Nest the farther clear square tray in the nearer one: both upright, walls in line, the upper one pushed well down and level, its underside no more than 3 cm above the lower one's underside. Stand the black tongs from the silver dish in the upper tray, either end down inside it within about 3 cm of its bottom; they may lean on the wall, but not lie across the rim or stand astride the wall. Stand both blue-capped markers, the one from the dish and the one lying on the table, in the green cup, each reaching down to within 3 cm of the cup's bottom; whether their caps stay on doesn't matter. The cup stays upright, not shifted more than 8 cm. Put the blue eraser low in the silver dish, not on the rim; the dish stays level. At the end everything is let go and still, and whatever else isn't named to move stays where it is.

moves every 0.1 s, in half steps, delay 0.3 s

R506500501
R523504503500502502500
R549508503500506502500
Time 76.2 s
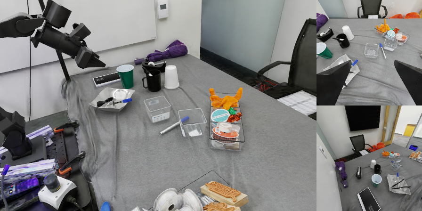C534 R444572432568564535545501410085

R573512504500510502500
R593522503501512504500
R611532498503512504500
R626546492503514504500
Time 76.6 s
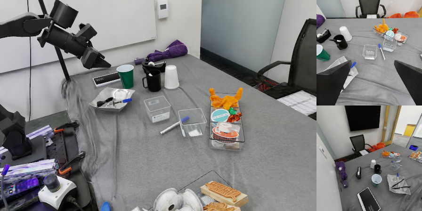C534 R451573432569565532542501409085

R635560485503516504500
R638574478503516506500
R639588468503518506500
R632600461503518504500
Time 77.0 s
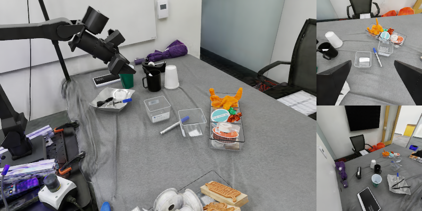C534 R474581431570567526533503406085

R621606454503516504500
R608610448503516504500
R591606447503514504500
R574598451504512501500
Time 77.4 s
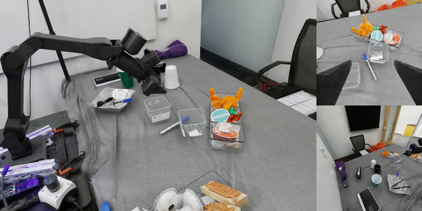C534 R500601424570569519521506402085

R555584458502510502500
R538566468502508502500
R522536483
R509512495
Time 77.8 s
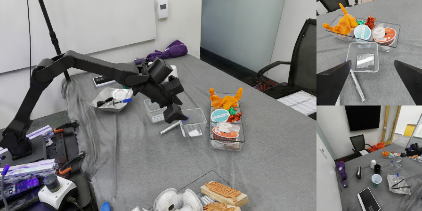C534 R517622413570571513510508401085

hold
hold
hold
hold
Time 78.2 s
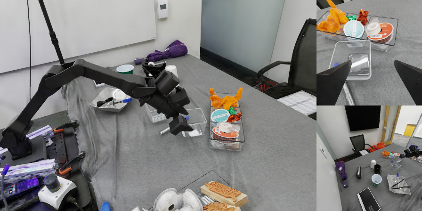C534 R521629410569571511507509401085

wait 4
R508510501500500500460
R517518504500500502460
R521520505500500502460
R519522507500500500479
R519524507
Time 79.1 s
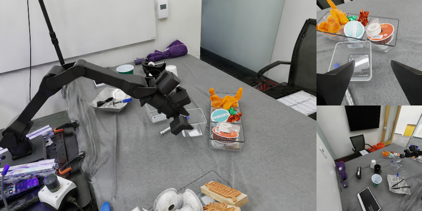C534 R522630410570571512508509401061

R519524507
R521520505
R512512502
R508508503
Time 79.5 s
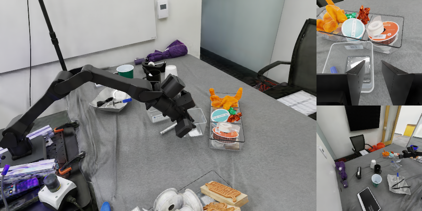C534 R526635412569571512508509401030

R508506503
R504504501500500502472
R500504500500502502472
R500502498500500500487
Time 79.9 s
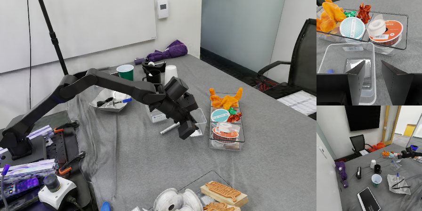C534 R528637413569571512508509401029

hold
hold
hold
R498464500
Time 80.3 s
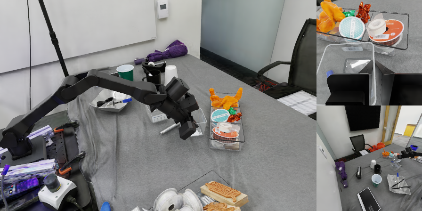C534 R529638413569571512508510401001

R498430500
R465414509
R434416520
R417428526
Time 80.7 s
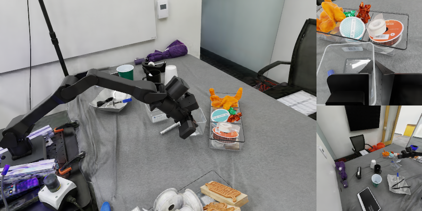C534 R528635413568572512508509401001

R417426524
R416424522
R417424524
R452454515
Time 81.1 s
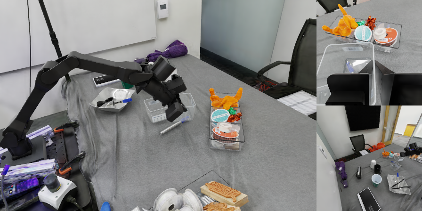C534 R516618417569572512508509401001

R485484506
hold
hold
hold
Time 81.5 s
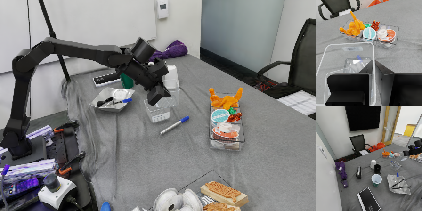C534 R504606421569571512509509401001

hold
R486510546500486502500
R456528630502458502500
R441534654502448502500
R462522588502468500500
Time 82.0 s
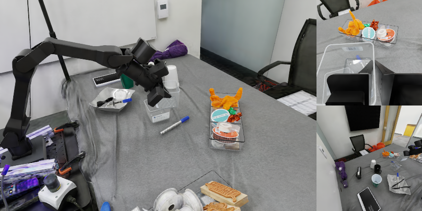C534 R504606421569571512509509401001

R490504518502494500500
R503498493
hold
hold
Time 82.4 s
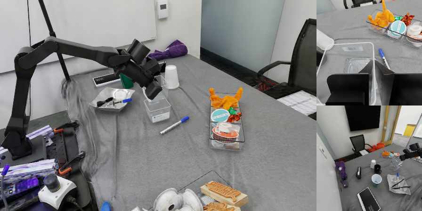C534 R495611442563572530533511406001

hold
hold
hold
hold
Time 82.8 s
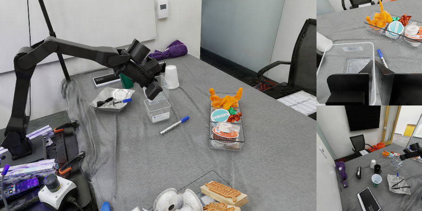C534 R496611442563572530532511406001

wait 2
R500512500
R500526500
R500532500
R500532500
R500530502
R500530500
R500522500
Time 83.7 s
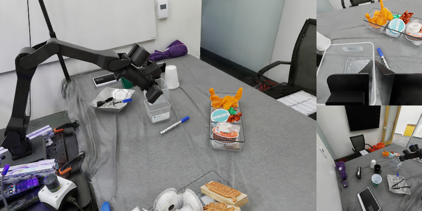C534 R496615442563571530532511406001

R500520500
R500526500
R500532500
R500534500
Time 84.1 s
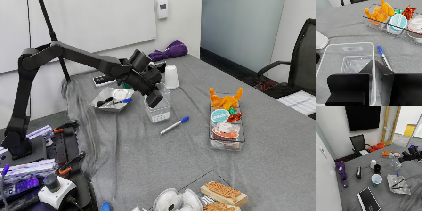C534 R496620442563571530532511406001

R500532500
R500532500
R500522500
R500516500
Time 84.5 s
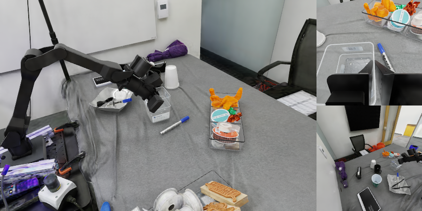C534 R496626442563571530532511406001

R500518500
R498514500498498500516
R498506500498498500516
R498502500500500500514
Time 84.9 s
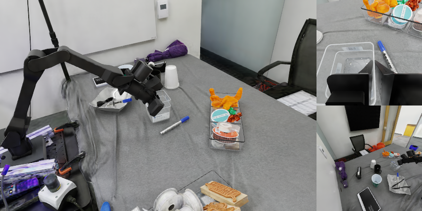C534 R496630442564571530532511406001

hold
hold
hold
hold
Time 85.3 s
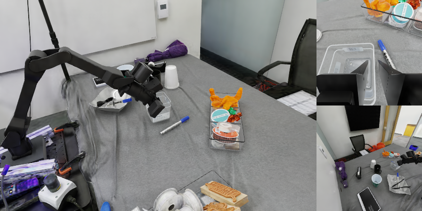C534 R496631442564571530532510406016

hold
R471472484
R441438472
R460420445493486493515
R489422425486474486515
R503454447490482489507
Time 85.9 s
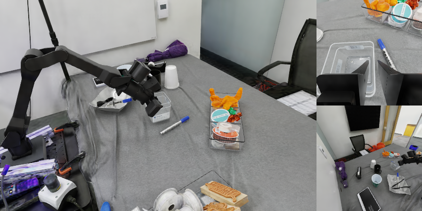C534 R492628440563571530532510406016

R502484484497494496500
R499500504
hold
hold
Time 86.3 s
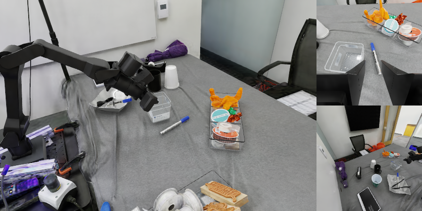C534 R489615430564569533543503410029

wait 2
R504508497500498498500
R509530493497494496500
R514560482493486491500
R514582474490482487500
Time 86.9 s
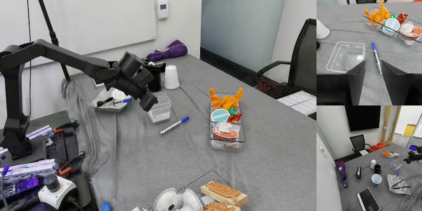C534 R489615430564569534543504410029

R510592468490480485500
R501592465488480484500
R493582469488480484500
R492564473490484487500
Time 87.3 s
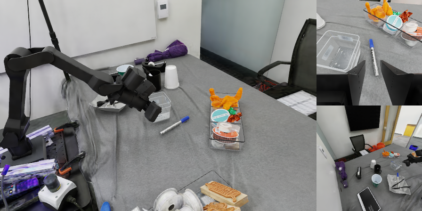C534 R492628426565566537552496415029

R492542483495490493500
R497516492
R500504498
hold
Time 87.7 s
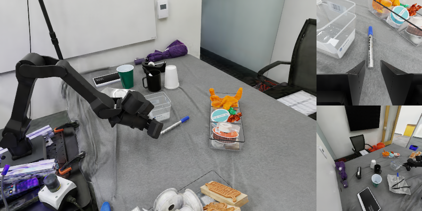C534 R491642420567562541561485422029

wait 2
R507508507
R514516512
R520516515
R520516513498502500500
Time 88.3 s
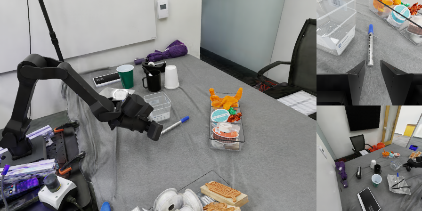C534 R491644420567562541562484423029

R520516513
R520518513
R520518513
R518514512500502500500
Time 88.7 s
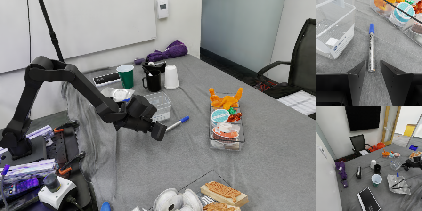C534 R494647422567562541562484423029

R513510508
R509508507
R505504503500500500472
R502502502500500500472
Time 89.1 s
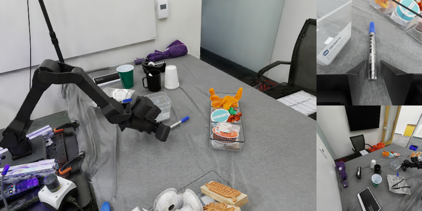C534 R498650425567563540561484422029

R500502500500500502485
R500502498500500502489
R500502498500500500490
R500502498500500500489
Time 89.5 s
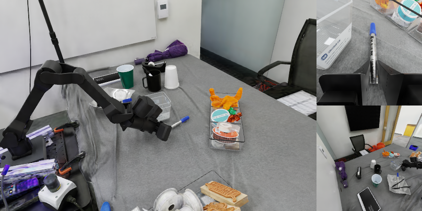C534 R499651426567562540561484423012

R498468500
R496432499
R498398500489490493490
R500384500480480487490
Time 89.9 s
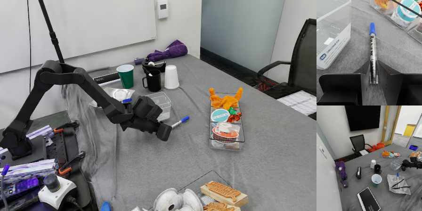C534 R499650426567563540561484422012

R498382500474474486490
R496382501476472485490
R496382501476472485490
R498380500474472486490
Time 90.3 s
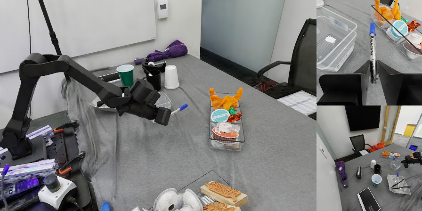C534 R498631426566563540567475430012

R498378500474474486490
R494380501476474485490
R494380503476472485490
R496380501473472484490
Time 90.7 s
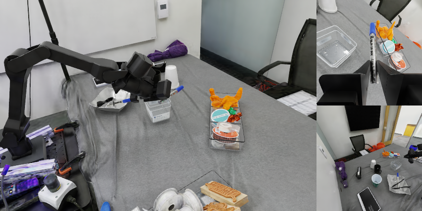C534 R498608425564565542576458450012

R498428500484484490490
R498476500495496497490
hold
hold
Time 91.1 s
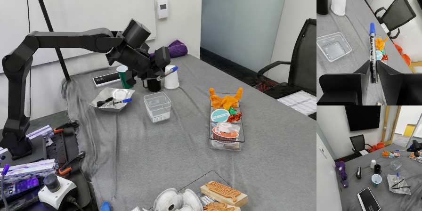C534 R498585426562566543578444472012

R502496500
R502496500
hold
hold
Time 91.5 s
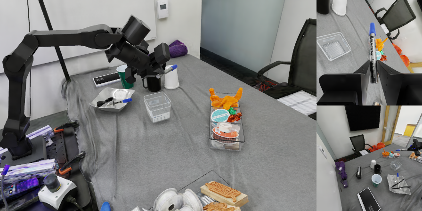C534 R498585426562566543578444473012

hold
R499502508498496498490
R495500525491490495490
R493502548482482490490
R488504574476472485490
R481508596469464482490
R474506613462456477490
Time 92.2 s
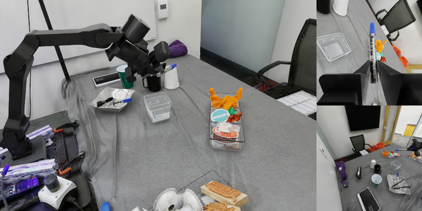C534 R498584429562566543578441479012

R463506626458450474490
R453506636455446470490
R441504640455444468490
R431504641454442464490
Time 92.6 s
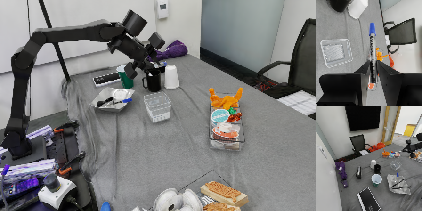C534 R493585449558568545570430514012

R423506640454442464490
R416504633456442462490
R409502624458444464490
R409502610463448465490
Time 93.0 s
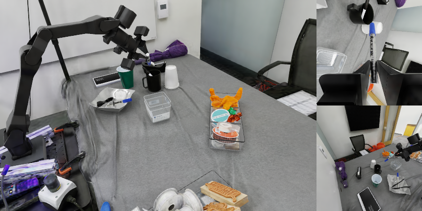C534 R481587478555569547538429560012

R413500595467454466490
R421502580471460470490
R432502564476468475490
R450500546483476482490
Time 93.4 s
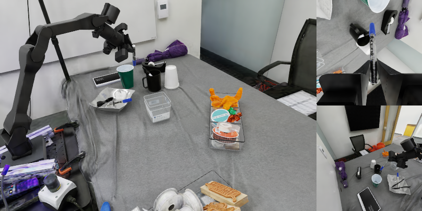C534 R462587502553569550492446584012

R469500525490486489490
R489498510497494496490
hold
hold
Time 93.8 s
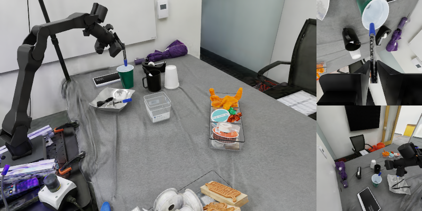C534 R449587514552568551466461586012

hold
hold
hold
hold
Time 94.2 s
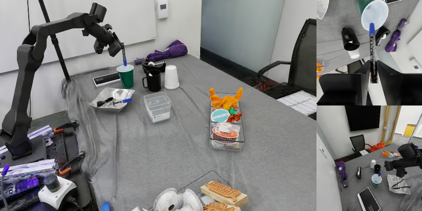C534 R449587515552568551465462586012

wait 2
R498510502
R499522506
R499530508
R499530508
R497530508
R497530508
R499524508
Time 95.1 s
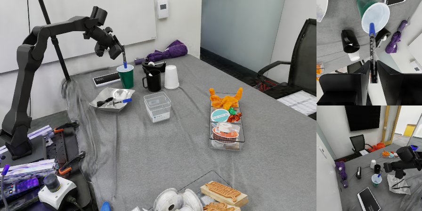C534 R449592516552568551465462586012

R499524506
R499526508
R497528508
R499530508
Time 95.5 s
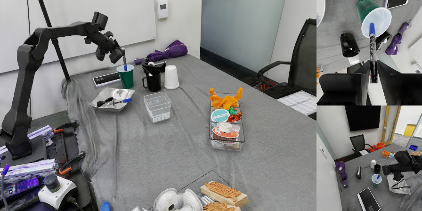C534 R448597517552568552465462586012

R499528508
R499530508
R499524506
R499522506
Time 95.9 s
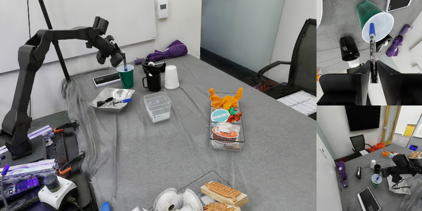C534 R448603519552568552465462586012

R499526506
R499530508
R499530508
R499528508
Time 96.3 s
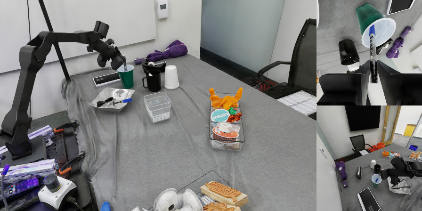C534 R447607521552568552465462586012

R497530508
R499524506
R499522506
R499520506
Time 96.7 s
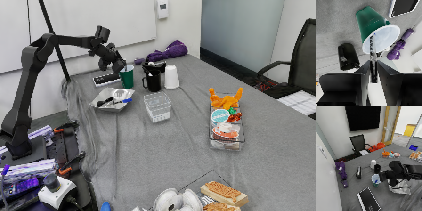C534 R447613522552568551465462586012

R500510502498502500526
R502504500498502500526
R502498500500500500523
hold
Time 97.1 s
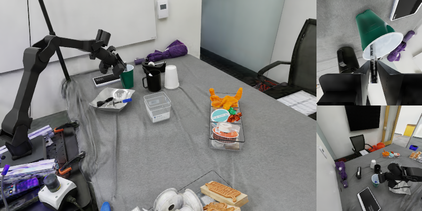C534 R446618523552568551465463586012

hold
hold
hold
hold
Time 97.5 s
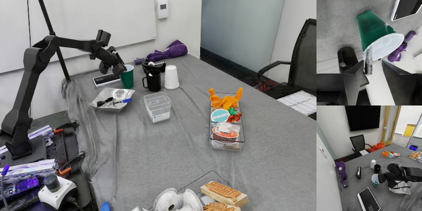C534 R446618523552569551465463586036

R476470475
R453444452
R465440467504512512500
R486456488507522523500
R499464496508528527500
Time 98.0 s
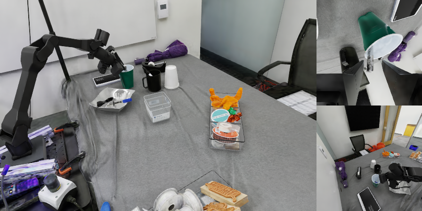C534 R444614520552569551465463586036

R500464498508526527500
R500464498508526529540
R500464498508526529540
R498478500505514518537
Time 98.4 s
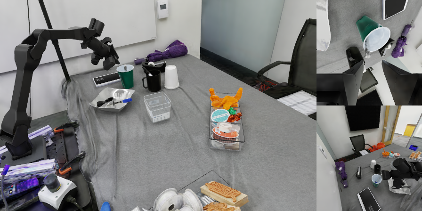C534 R441604517550574546484456588036

R500492500501504506516
hold
hold
hold
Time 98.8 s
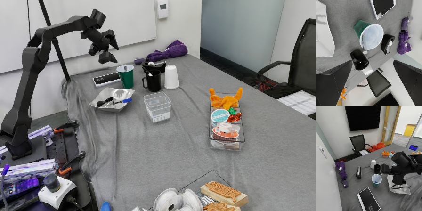C534 R440599517544579542504451587083

hold
R500502498502502502500
R502510488503508506500
R504520473502516516500
R504530459505524523500
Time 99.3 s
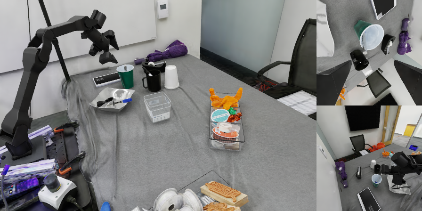C534 R440599517544579542503452587085

R505538447506532529500
R501546439507538535500
R498548430508546539500
R491552421506550542500
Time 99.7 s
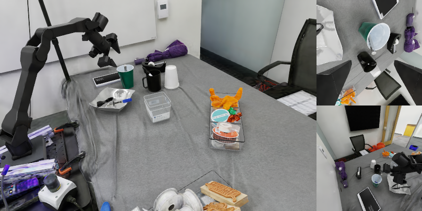C534 R441603511540583539520451585085

R488552415506554542500
R482552414506556542500
R475552413504558542500
R472548415504556540500
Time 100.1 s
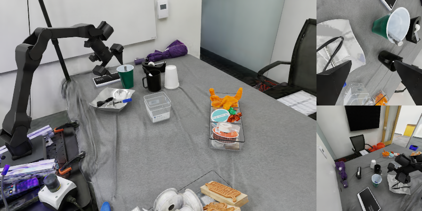C534 R440612496529590531558457569085

R468542420503556538500
R467540428501552534500
R469534438498546529500
R473526449499536522500
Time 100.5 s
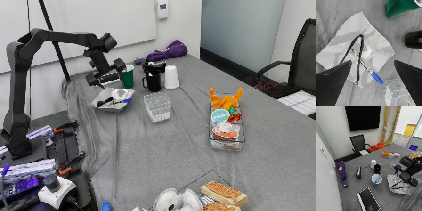C534 R435622479515596525590476538085

R479518463501526518500
R487510478500516512500
R495502491501508504500
hold
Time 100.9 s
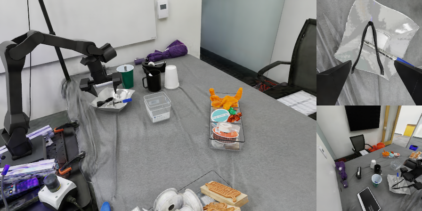C534 R429628467504598521599494509085

hold
hold
hold
R501512504
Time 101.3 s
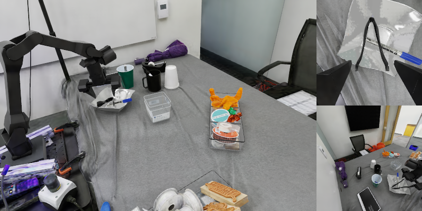C534 R428628465502598521600497504085

R499524508
R501530508
R501528508
R501528508
R501530508498498500500
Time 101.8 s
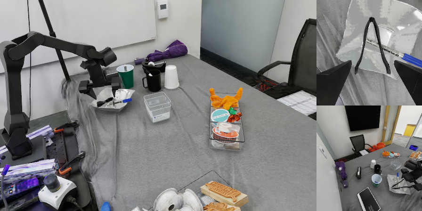C534 R428631466502598521600497504085

R503530508
R501524506
R501516506
R501512504
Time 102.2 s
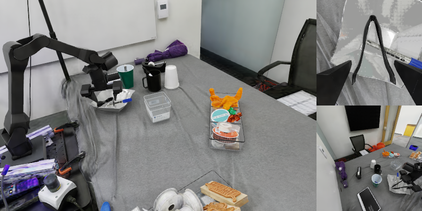C534 R428637467502598521600497504085

R502508502500502500460
R502504500500502500460
R500502500500500500460
R500502500500498500460
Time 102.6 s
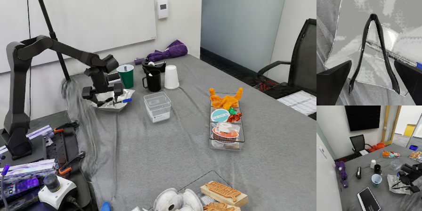C534 R428640469502598521600497505078

R502500500500500500471
R500500500500500500485
R500500500500500500491
R500500498500500500491
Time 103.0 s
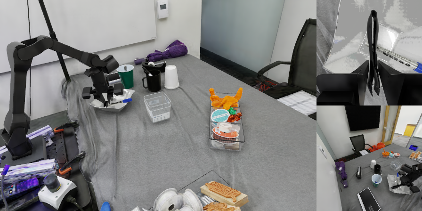C534 R428640469502598521600497504014

R500500500500500500491
R500464498
R500428500
R530414484498490488491
R560420465495480477491
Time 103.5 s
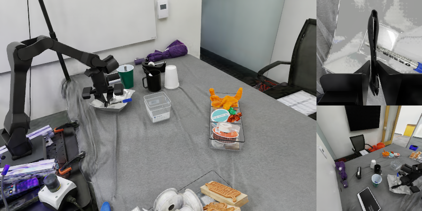C534 R428640469502598521600497504011

R579422458494474471491
R577420459494474471491
R573420461494474471491
R575420459492474469491
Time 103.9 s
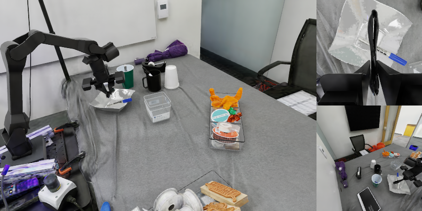C534 R436624465510598519598488513011

R577420459492474471491
R577420459494476471491
R545452475497486482491
R513486492497494494491
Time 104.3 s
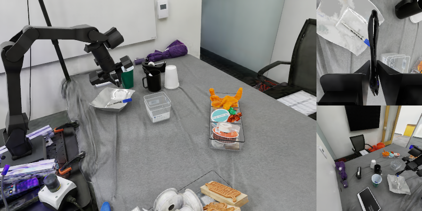C534 R451608457525595519590470532011

hold
hold
hold
hold
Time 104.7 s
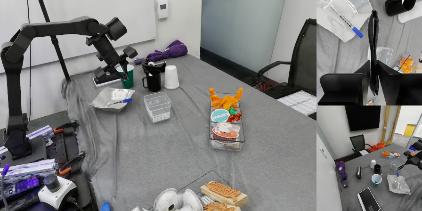C534 R459600453533592520583462541011

hold
R510498499499498496491
R535496489492494489491
R565490477483488482491
R592486463474482475491
R606486452470480472491
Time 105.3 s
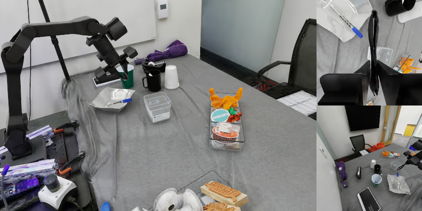C534 R460600453534592519582461542011

R609484444465480471491
R604486439464482473491
R590486439465486479491
R568490450470490486491
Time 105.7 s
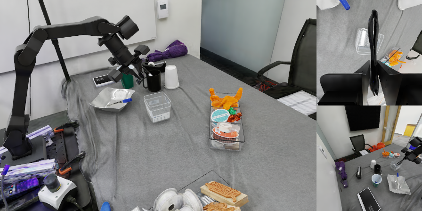C534 R479598445547588509568457559011

R540492470480494491491
R514498488493496497491
R504500497
hold
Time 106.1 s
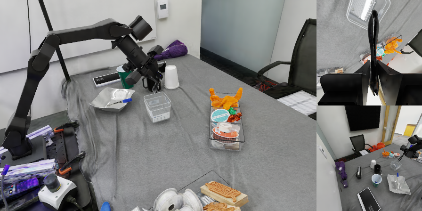C534 R495596434558581496556464574011

hold
hold
hold
R499512504
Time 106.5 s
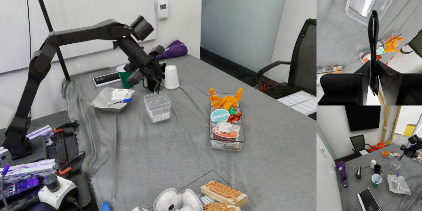C534 R496596434559581496555464575010

R499522506
R497530510
R497528510
R497528510
R499522508
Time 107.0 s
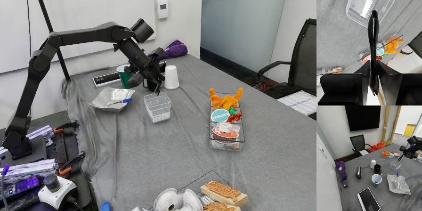C534 R496599434558581496555464576010

R497524508
R497526510
R497530508
R497528510
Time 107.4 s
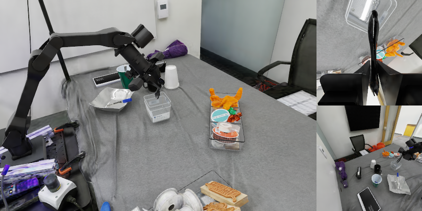C534 R495604436559581496555464576010

R497528510
R497524508
R499526508
R499528508
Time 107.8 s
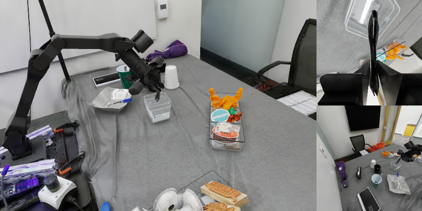C534 R495609438559581496555464576010

R497528510
R497530510
R497530510
R497526508
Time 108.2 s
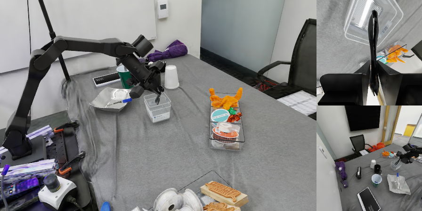C534 R494614440559581496555464576010

R499520506
R499518506
R499512504500502500540
R500504500500502500540
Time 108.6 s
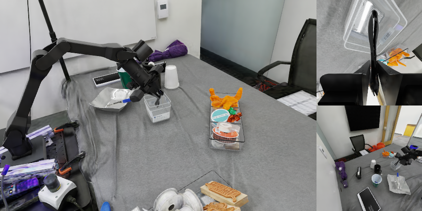C534 R494619442559581496555464576010

R500500500500500500540
R500500500500500500540
R500504498498500500530
R500502500500500500521
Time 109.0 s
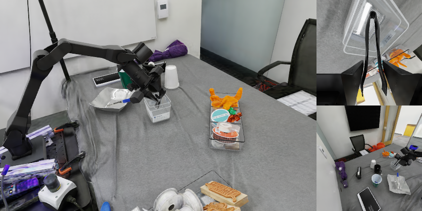C534 R494621443559581495555464575047

hold
hold
hold
hold
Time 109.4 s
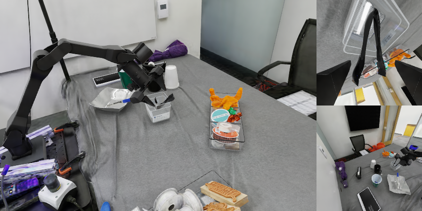C534 R494621443559581495555464575088

R472466502
R444432504
R439426515500500500460
R447440524500500500460
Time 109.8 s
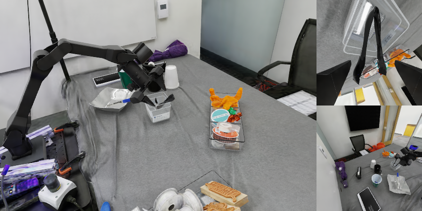C534 R493620443559581495555464575087

R470470516500500500469
R491490505500502500490
R502498498500502500508
hold
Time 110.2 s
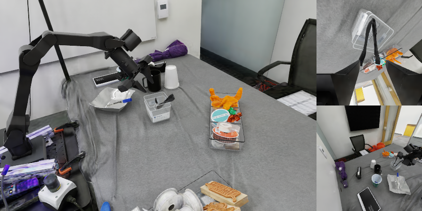C534 R482608446559581495555465576041

hold
hold
hold
R482516519501492508500
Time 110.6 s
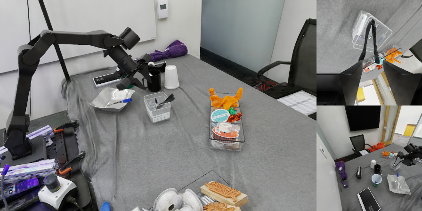C534 R482607446559581494556465575039

R434556562498476531500
R371598603496458557500
R326610614496450573500
R325592590494456570500
R376552554495472547500
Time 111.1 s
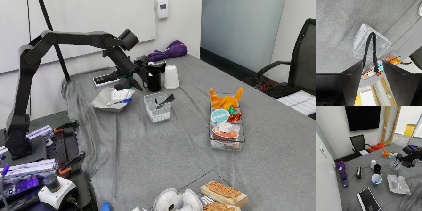C534 R474614454548588500552472581039

R446520520497488521500
R490504503
hold
hold
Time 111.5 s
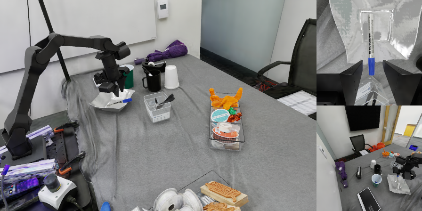C534 R445629469509600504537493593039

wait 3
R500512500
R502524500
R500530500
R500530502
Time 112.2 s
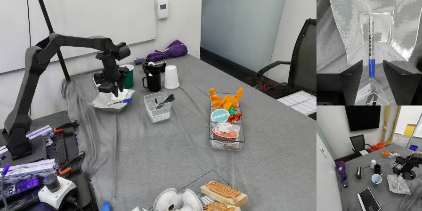C534 R445629469508600504537493593039

R500530502
R500530502
R500532502
R500526502
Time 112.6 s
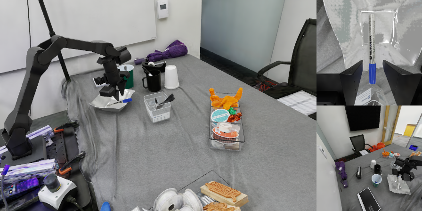C534 R445635470508600504537493593039

R500520502
R500514502
R500508500500500502461
R498504500500500502461
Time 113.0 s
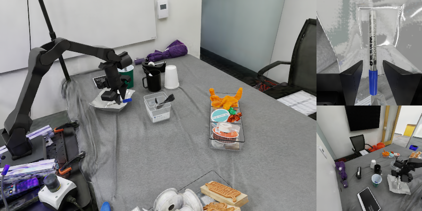C534 R445640470508600504537493593039

R500502500500500500476
R500500500500500500490
R500500500500500500490
R500500500500500500490
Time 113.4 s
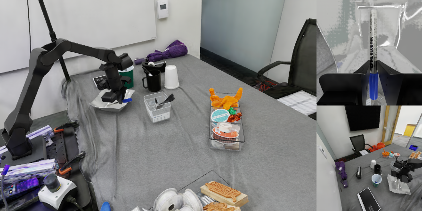C534 R445641470508600504537493593012

R500458498
R498418498
R498396498
R495396497
R479418507503488490490
R460438516505476479490
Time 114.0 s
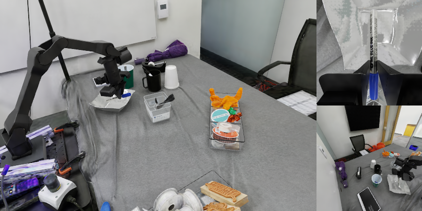C534 R445631470508600504537493593012

R449452523507470475490
R449450523508472475490
R450450519508472475490
R450450521507472475490
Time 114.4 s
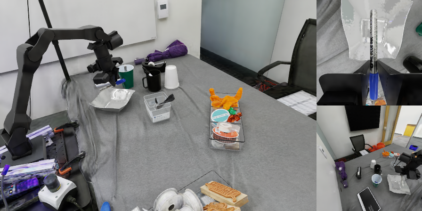C534 R440616472516598508526488596012

R450452521507472475490
R450450521508472473490
R450448521508470473490
R450448521507472475490
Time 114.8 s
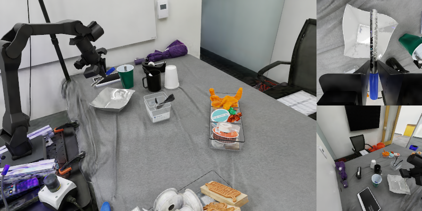C534 R430606477530594518504480598012

R469470512504484485490
R490488503501496496490
hold
hold
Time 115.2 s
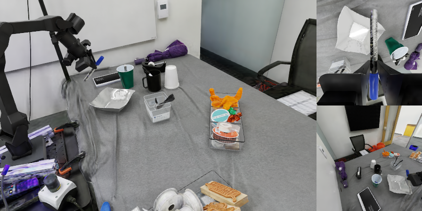C534 R420596481541586530481477595012

hold
hold
R508498515501496496490
R528490555506486485490
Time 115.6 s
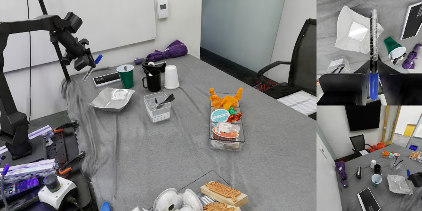C534 R420595481541586530480477595012

R551482602510476470490
R566474640510468458490
R575472661511466448490
R574472663510466444490
R566476650510472444490
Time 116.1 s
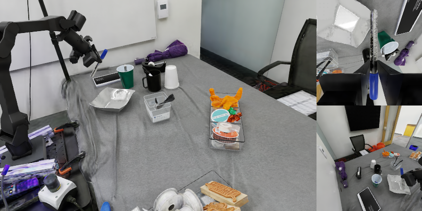C534 R427594495548578539466476591012

R552482626507478449490
R540486593506486459490
R520492556502492473490
R507496521501496490490
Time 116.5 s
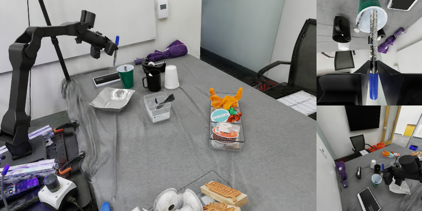C534 R441590526562555556439488579012

R503500504
hold
hold
hold
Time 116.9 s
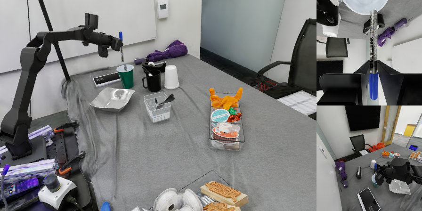C534 R445590536566544561434497575012

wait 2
R500512500
R500524500
R500532500
R498532500
R498530500
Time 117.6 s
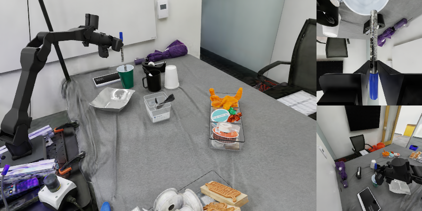C534 R445591536566544561433497575012

R498532500
R500526498
R498526498
R500526500
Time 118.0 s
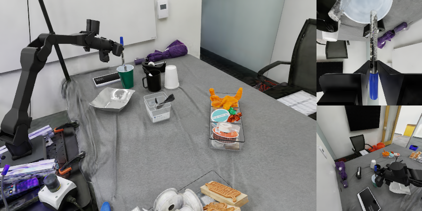C534 R445597536566544561433496574012

R498530500
R498534500
R500532500
R498534500500502498490
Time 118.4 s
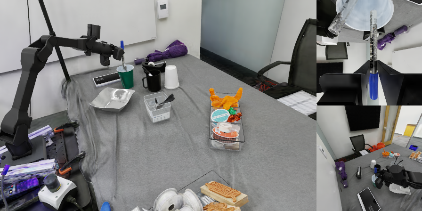C534 R445602536566544561433496574012

R498526498
R498528498
R500528500
R500530500
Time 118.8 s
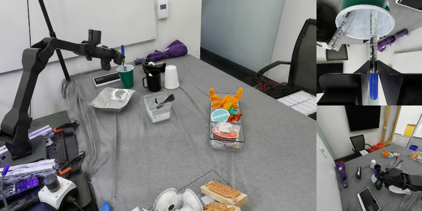C534 R444608536567543561434497575012

R498532500
R498532498
R498532498
R498526500
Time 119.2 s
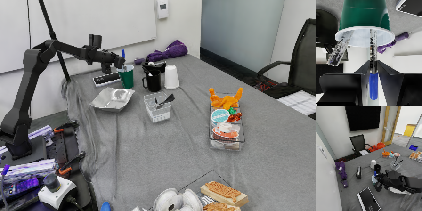C534 R444613536567543561434497575012

R500522500
R500522500
R500514500500500500526
R498506498500500500526
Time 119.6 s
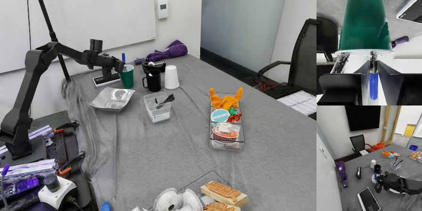C534 R444619536567543561434497575012

R500500498500500500523
hold
hold
hold
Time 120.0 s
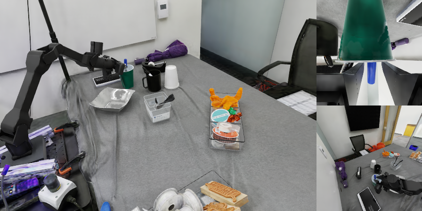C534 R444621536567543561434497575037

hold
hold
R489460492
R481420482
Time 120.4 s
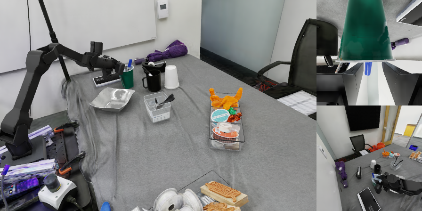C534 R444621536567543561434497575036

R477396479
R479396477
R477402477
R479398477
R487396467
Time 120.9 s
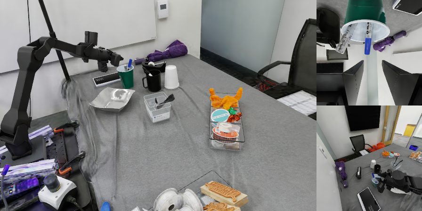C534 R440605533567543561434497575036

R496398456
R503396449500500500527
R501398451498500500527
R500438472500500500515
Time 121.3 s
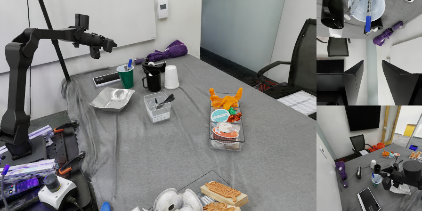C534 R437585527567543561434497575036

R501480490
hold
hold
hold
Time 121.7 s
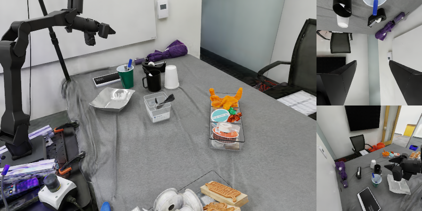C534 R438568520567542561434496575063

hold
R507504495498502502500
R527512480499506504500
R559526459497514507500
R588544435493522511500
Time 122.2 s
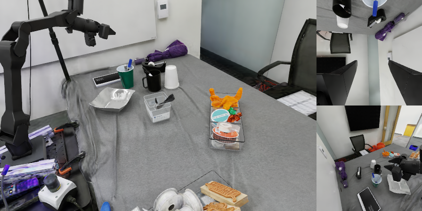C534 R438569520567543561434497575062

R606556410494530517500
R621568382493536521500
R629576354493542523500
R629582328495548525500
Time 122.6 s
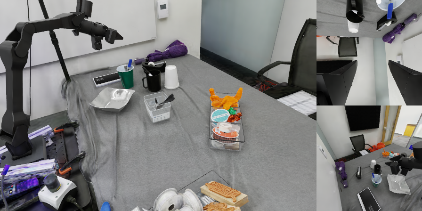C534 R451575510571548552443495582062

R620588305498552529500
R604594281499556533500
R583594262501560534500
R557596251503564534500
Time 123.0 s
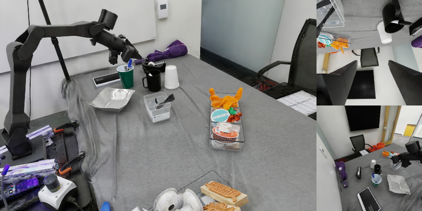C534 R476590479574562527472491596062

R528594245507566533500
R500590247511566533500
R471586254512568531500
R447580269514568530500
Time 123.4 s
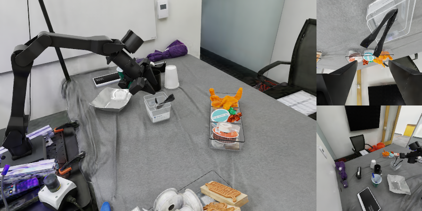C534 R491608431563578497518489598062

R426572290514566528500
R411566313516562526500
R400560340515558522500
R398550365515554518500
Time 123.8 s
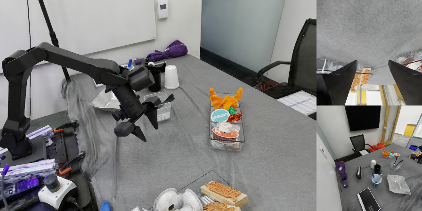C534 R484624382539590480563490577062

R404542391514550516500
R413534415514542514500
R426526438512534510500
R446520459507524507500
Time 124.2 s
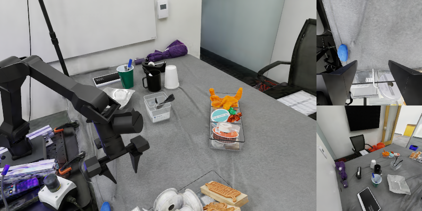C534 R464635351516596479589495545062

R468512476505514503500
R488504490502506502500
hold
hold
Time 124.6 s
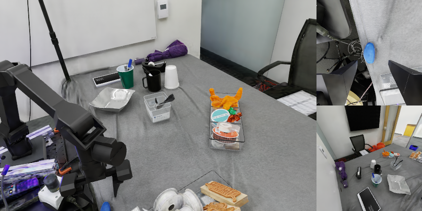C534 R451640340505598483597499524062

hold
hold
R500512500
R500520498
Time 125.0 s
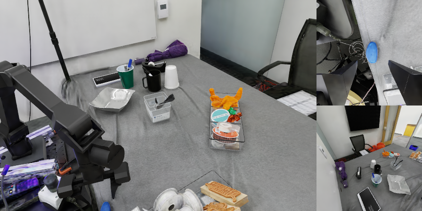C534 R450640339505599483597499523062

R499524496
R499520496
R501518496
R502514498
R502512498
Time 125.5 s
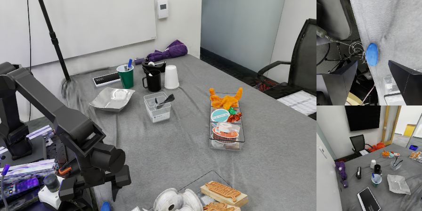C534 R450643339505599483597499523062

R500514498
R500512498
R500512498
R500510498
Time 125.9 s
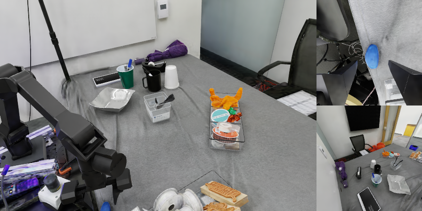C534 R450646338505599483597499522062

R500510498
R500508498
R500508500
R500510498
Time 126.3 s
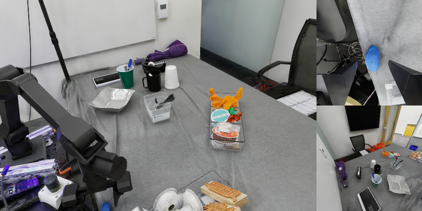C534 R450649338505599483597499522062

R500510498
R500508498
R500506498
R500506498
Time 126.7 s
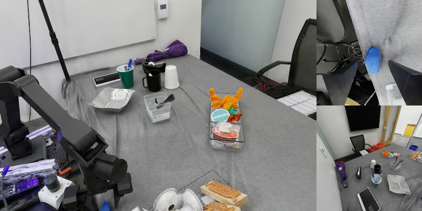C534 R450650338505599483597499522062

R502508498
R500510498
R500504498
hold
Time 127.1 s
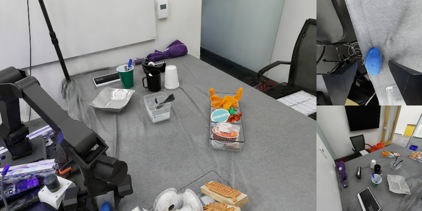C534 R450652338505599483597499522062

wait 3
R498502500500500502493
R498500500500500502493
R502498500500500500463
R498500500500500500472
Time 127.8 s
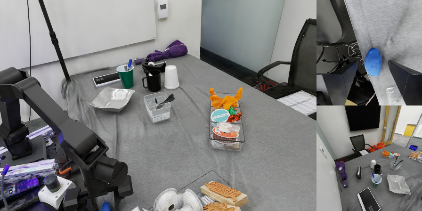C534 R450652338505599484597499522060

R498500498500500500480
R500502500500500500495
R500498500500500500495
R498500502500500502495
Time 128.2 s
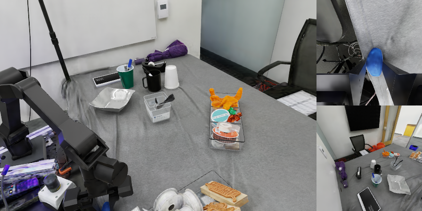C534 R450652337504599483597499522027

R500456500500500500505
R500412500
R498390500
R498392502
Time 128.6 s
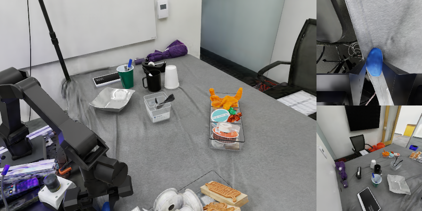C534 R450651337504599483597500522027

R498394502
R498392502
R493404535
R490416570
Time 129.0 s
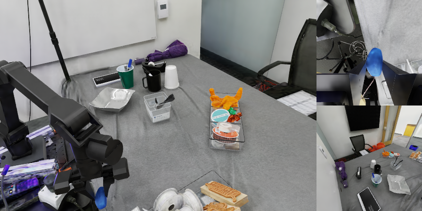C534 R450631338504599484597500522027

R493454553
R498484514
hold
hold
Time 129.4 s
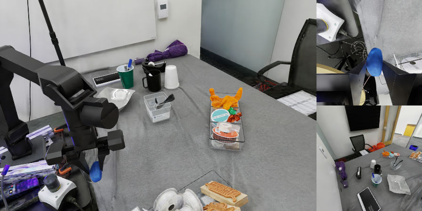C534 R450613346505599484597499523027

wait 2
R505500509500498502500
R518504530502492502500
R537508559504482499500
R553514591506472501500
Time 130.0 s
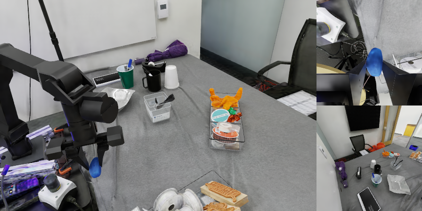C534 R449613346504599484597499523027

R562516622507464503500
R562520651508458503500
R554524678508452503500
R541526700509448505500
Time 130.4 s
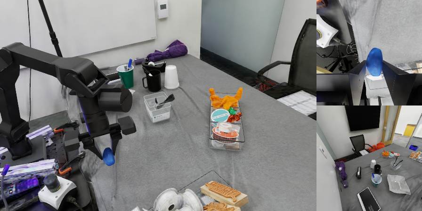C534 R457615360505599487593500537027

R521528719509446507500
R496530725509444509500
R470534727507444509500
R445534720507446509500
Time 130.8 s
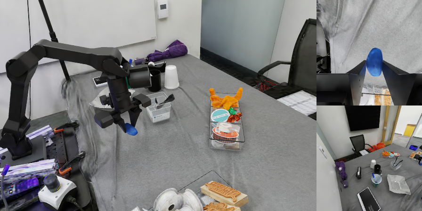C534 R467620397505600494575500566027

R422534707505448509500
R409530687505452509500
R404528661503456510500
R406524633503462508500
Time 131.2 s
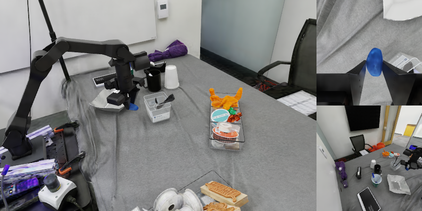C534 R459627442499600501544500590027

R414520603501468506500
R431516570501478504500
R459508540500488502500
R486504516
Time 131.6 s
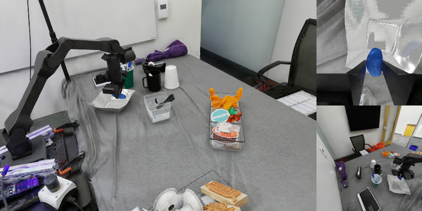C534 R440633472493600501516500599027

hold
hold
hold
hold
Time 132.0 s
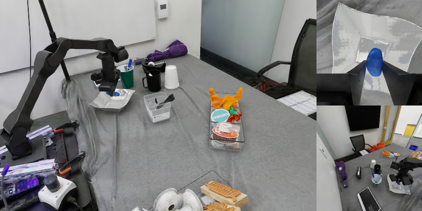C534 R433634480491600501508500600027

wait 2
R500512500
R498524500
R500530500
R502530500
R500528502
R500528500
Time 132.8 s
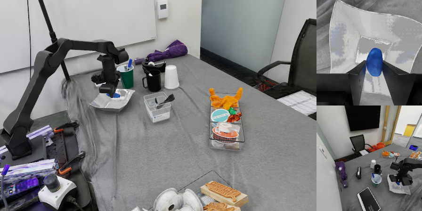C534 R433637480491600501508500600027

R500530500
R500526500
R500522500
R498520500
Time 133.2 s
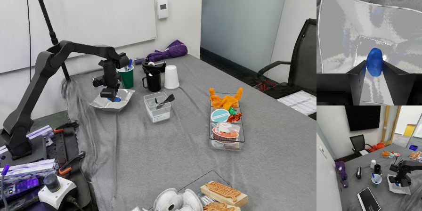C534 R433643480491600501508500600027

R500512500500500502520
R500504500500500502520
R500500502500500500513
R500500500
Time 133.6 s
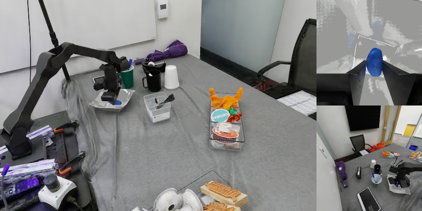C534 R433647480491600501508500600030

hold
hold
hold
hold
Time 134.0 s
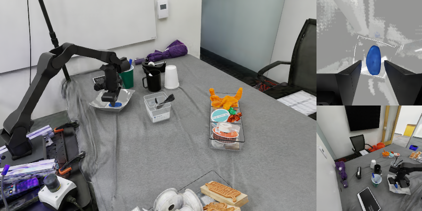C534 R433648480491600501508500600045

R504454499
R506410497
R504390497500500500540
R499398496500500500540
R500442498502500500528
R498480500500500500506
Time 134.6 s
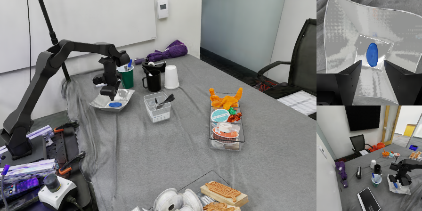C534 R434637480491600501509500600052

hold
hold
hold
hold
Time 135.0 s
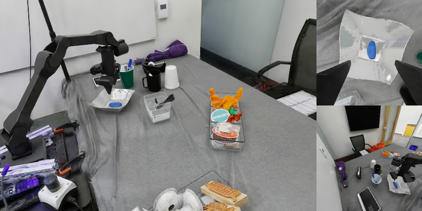C534 R434626480491600502509499600087

hold
hold
hold
hold
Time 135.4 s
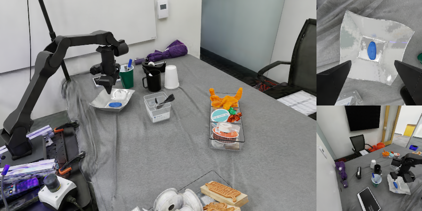C534 R434627479491600501509500600086

hold
hold
hold
hold
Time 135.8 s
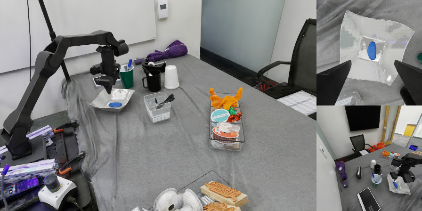C534 R434627479491600501509500600086

hold
hold
hold
hold
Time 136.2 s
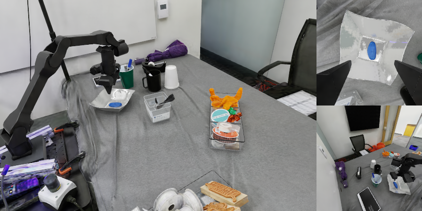C534 R434627479491600501509500600086

done
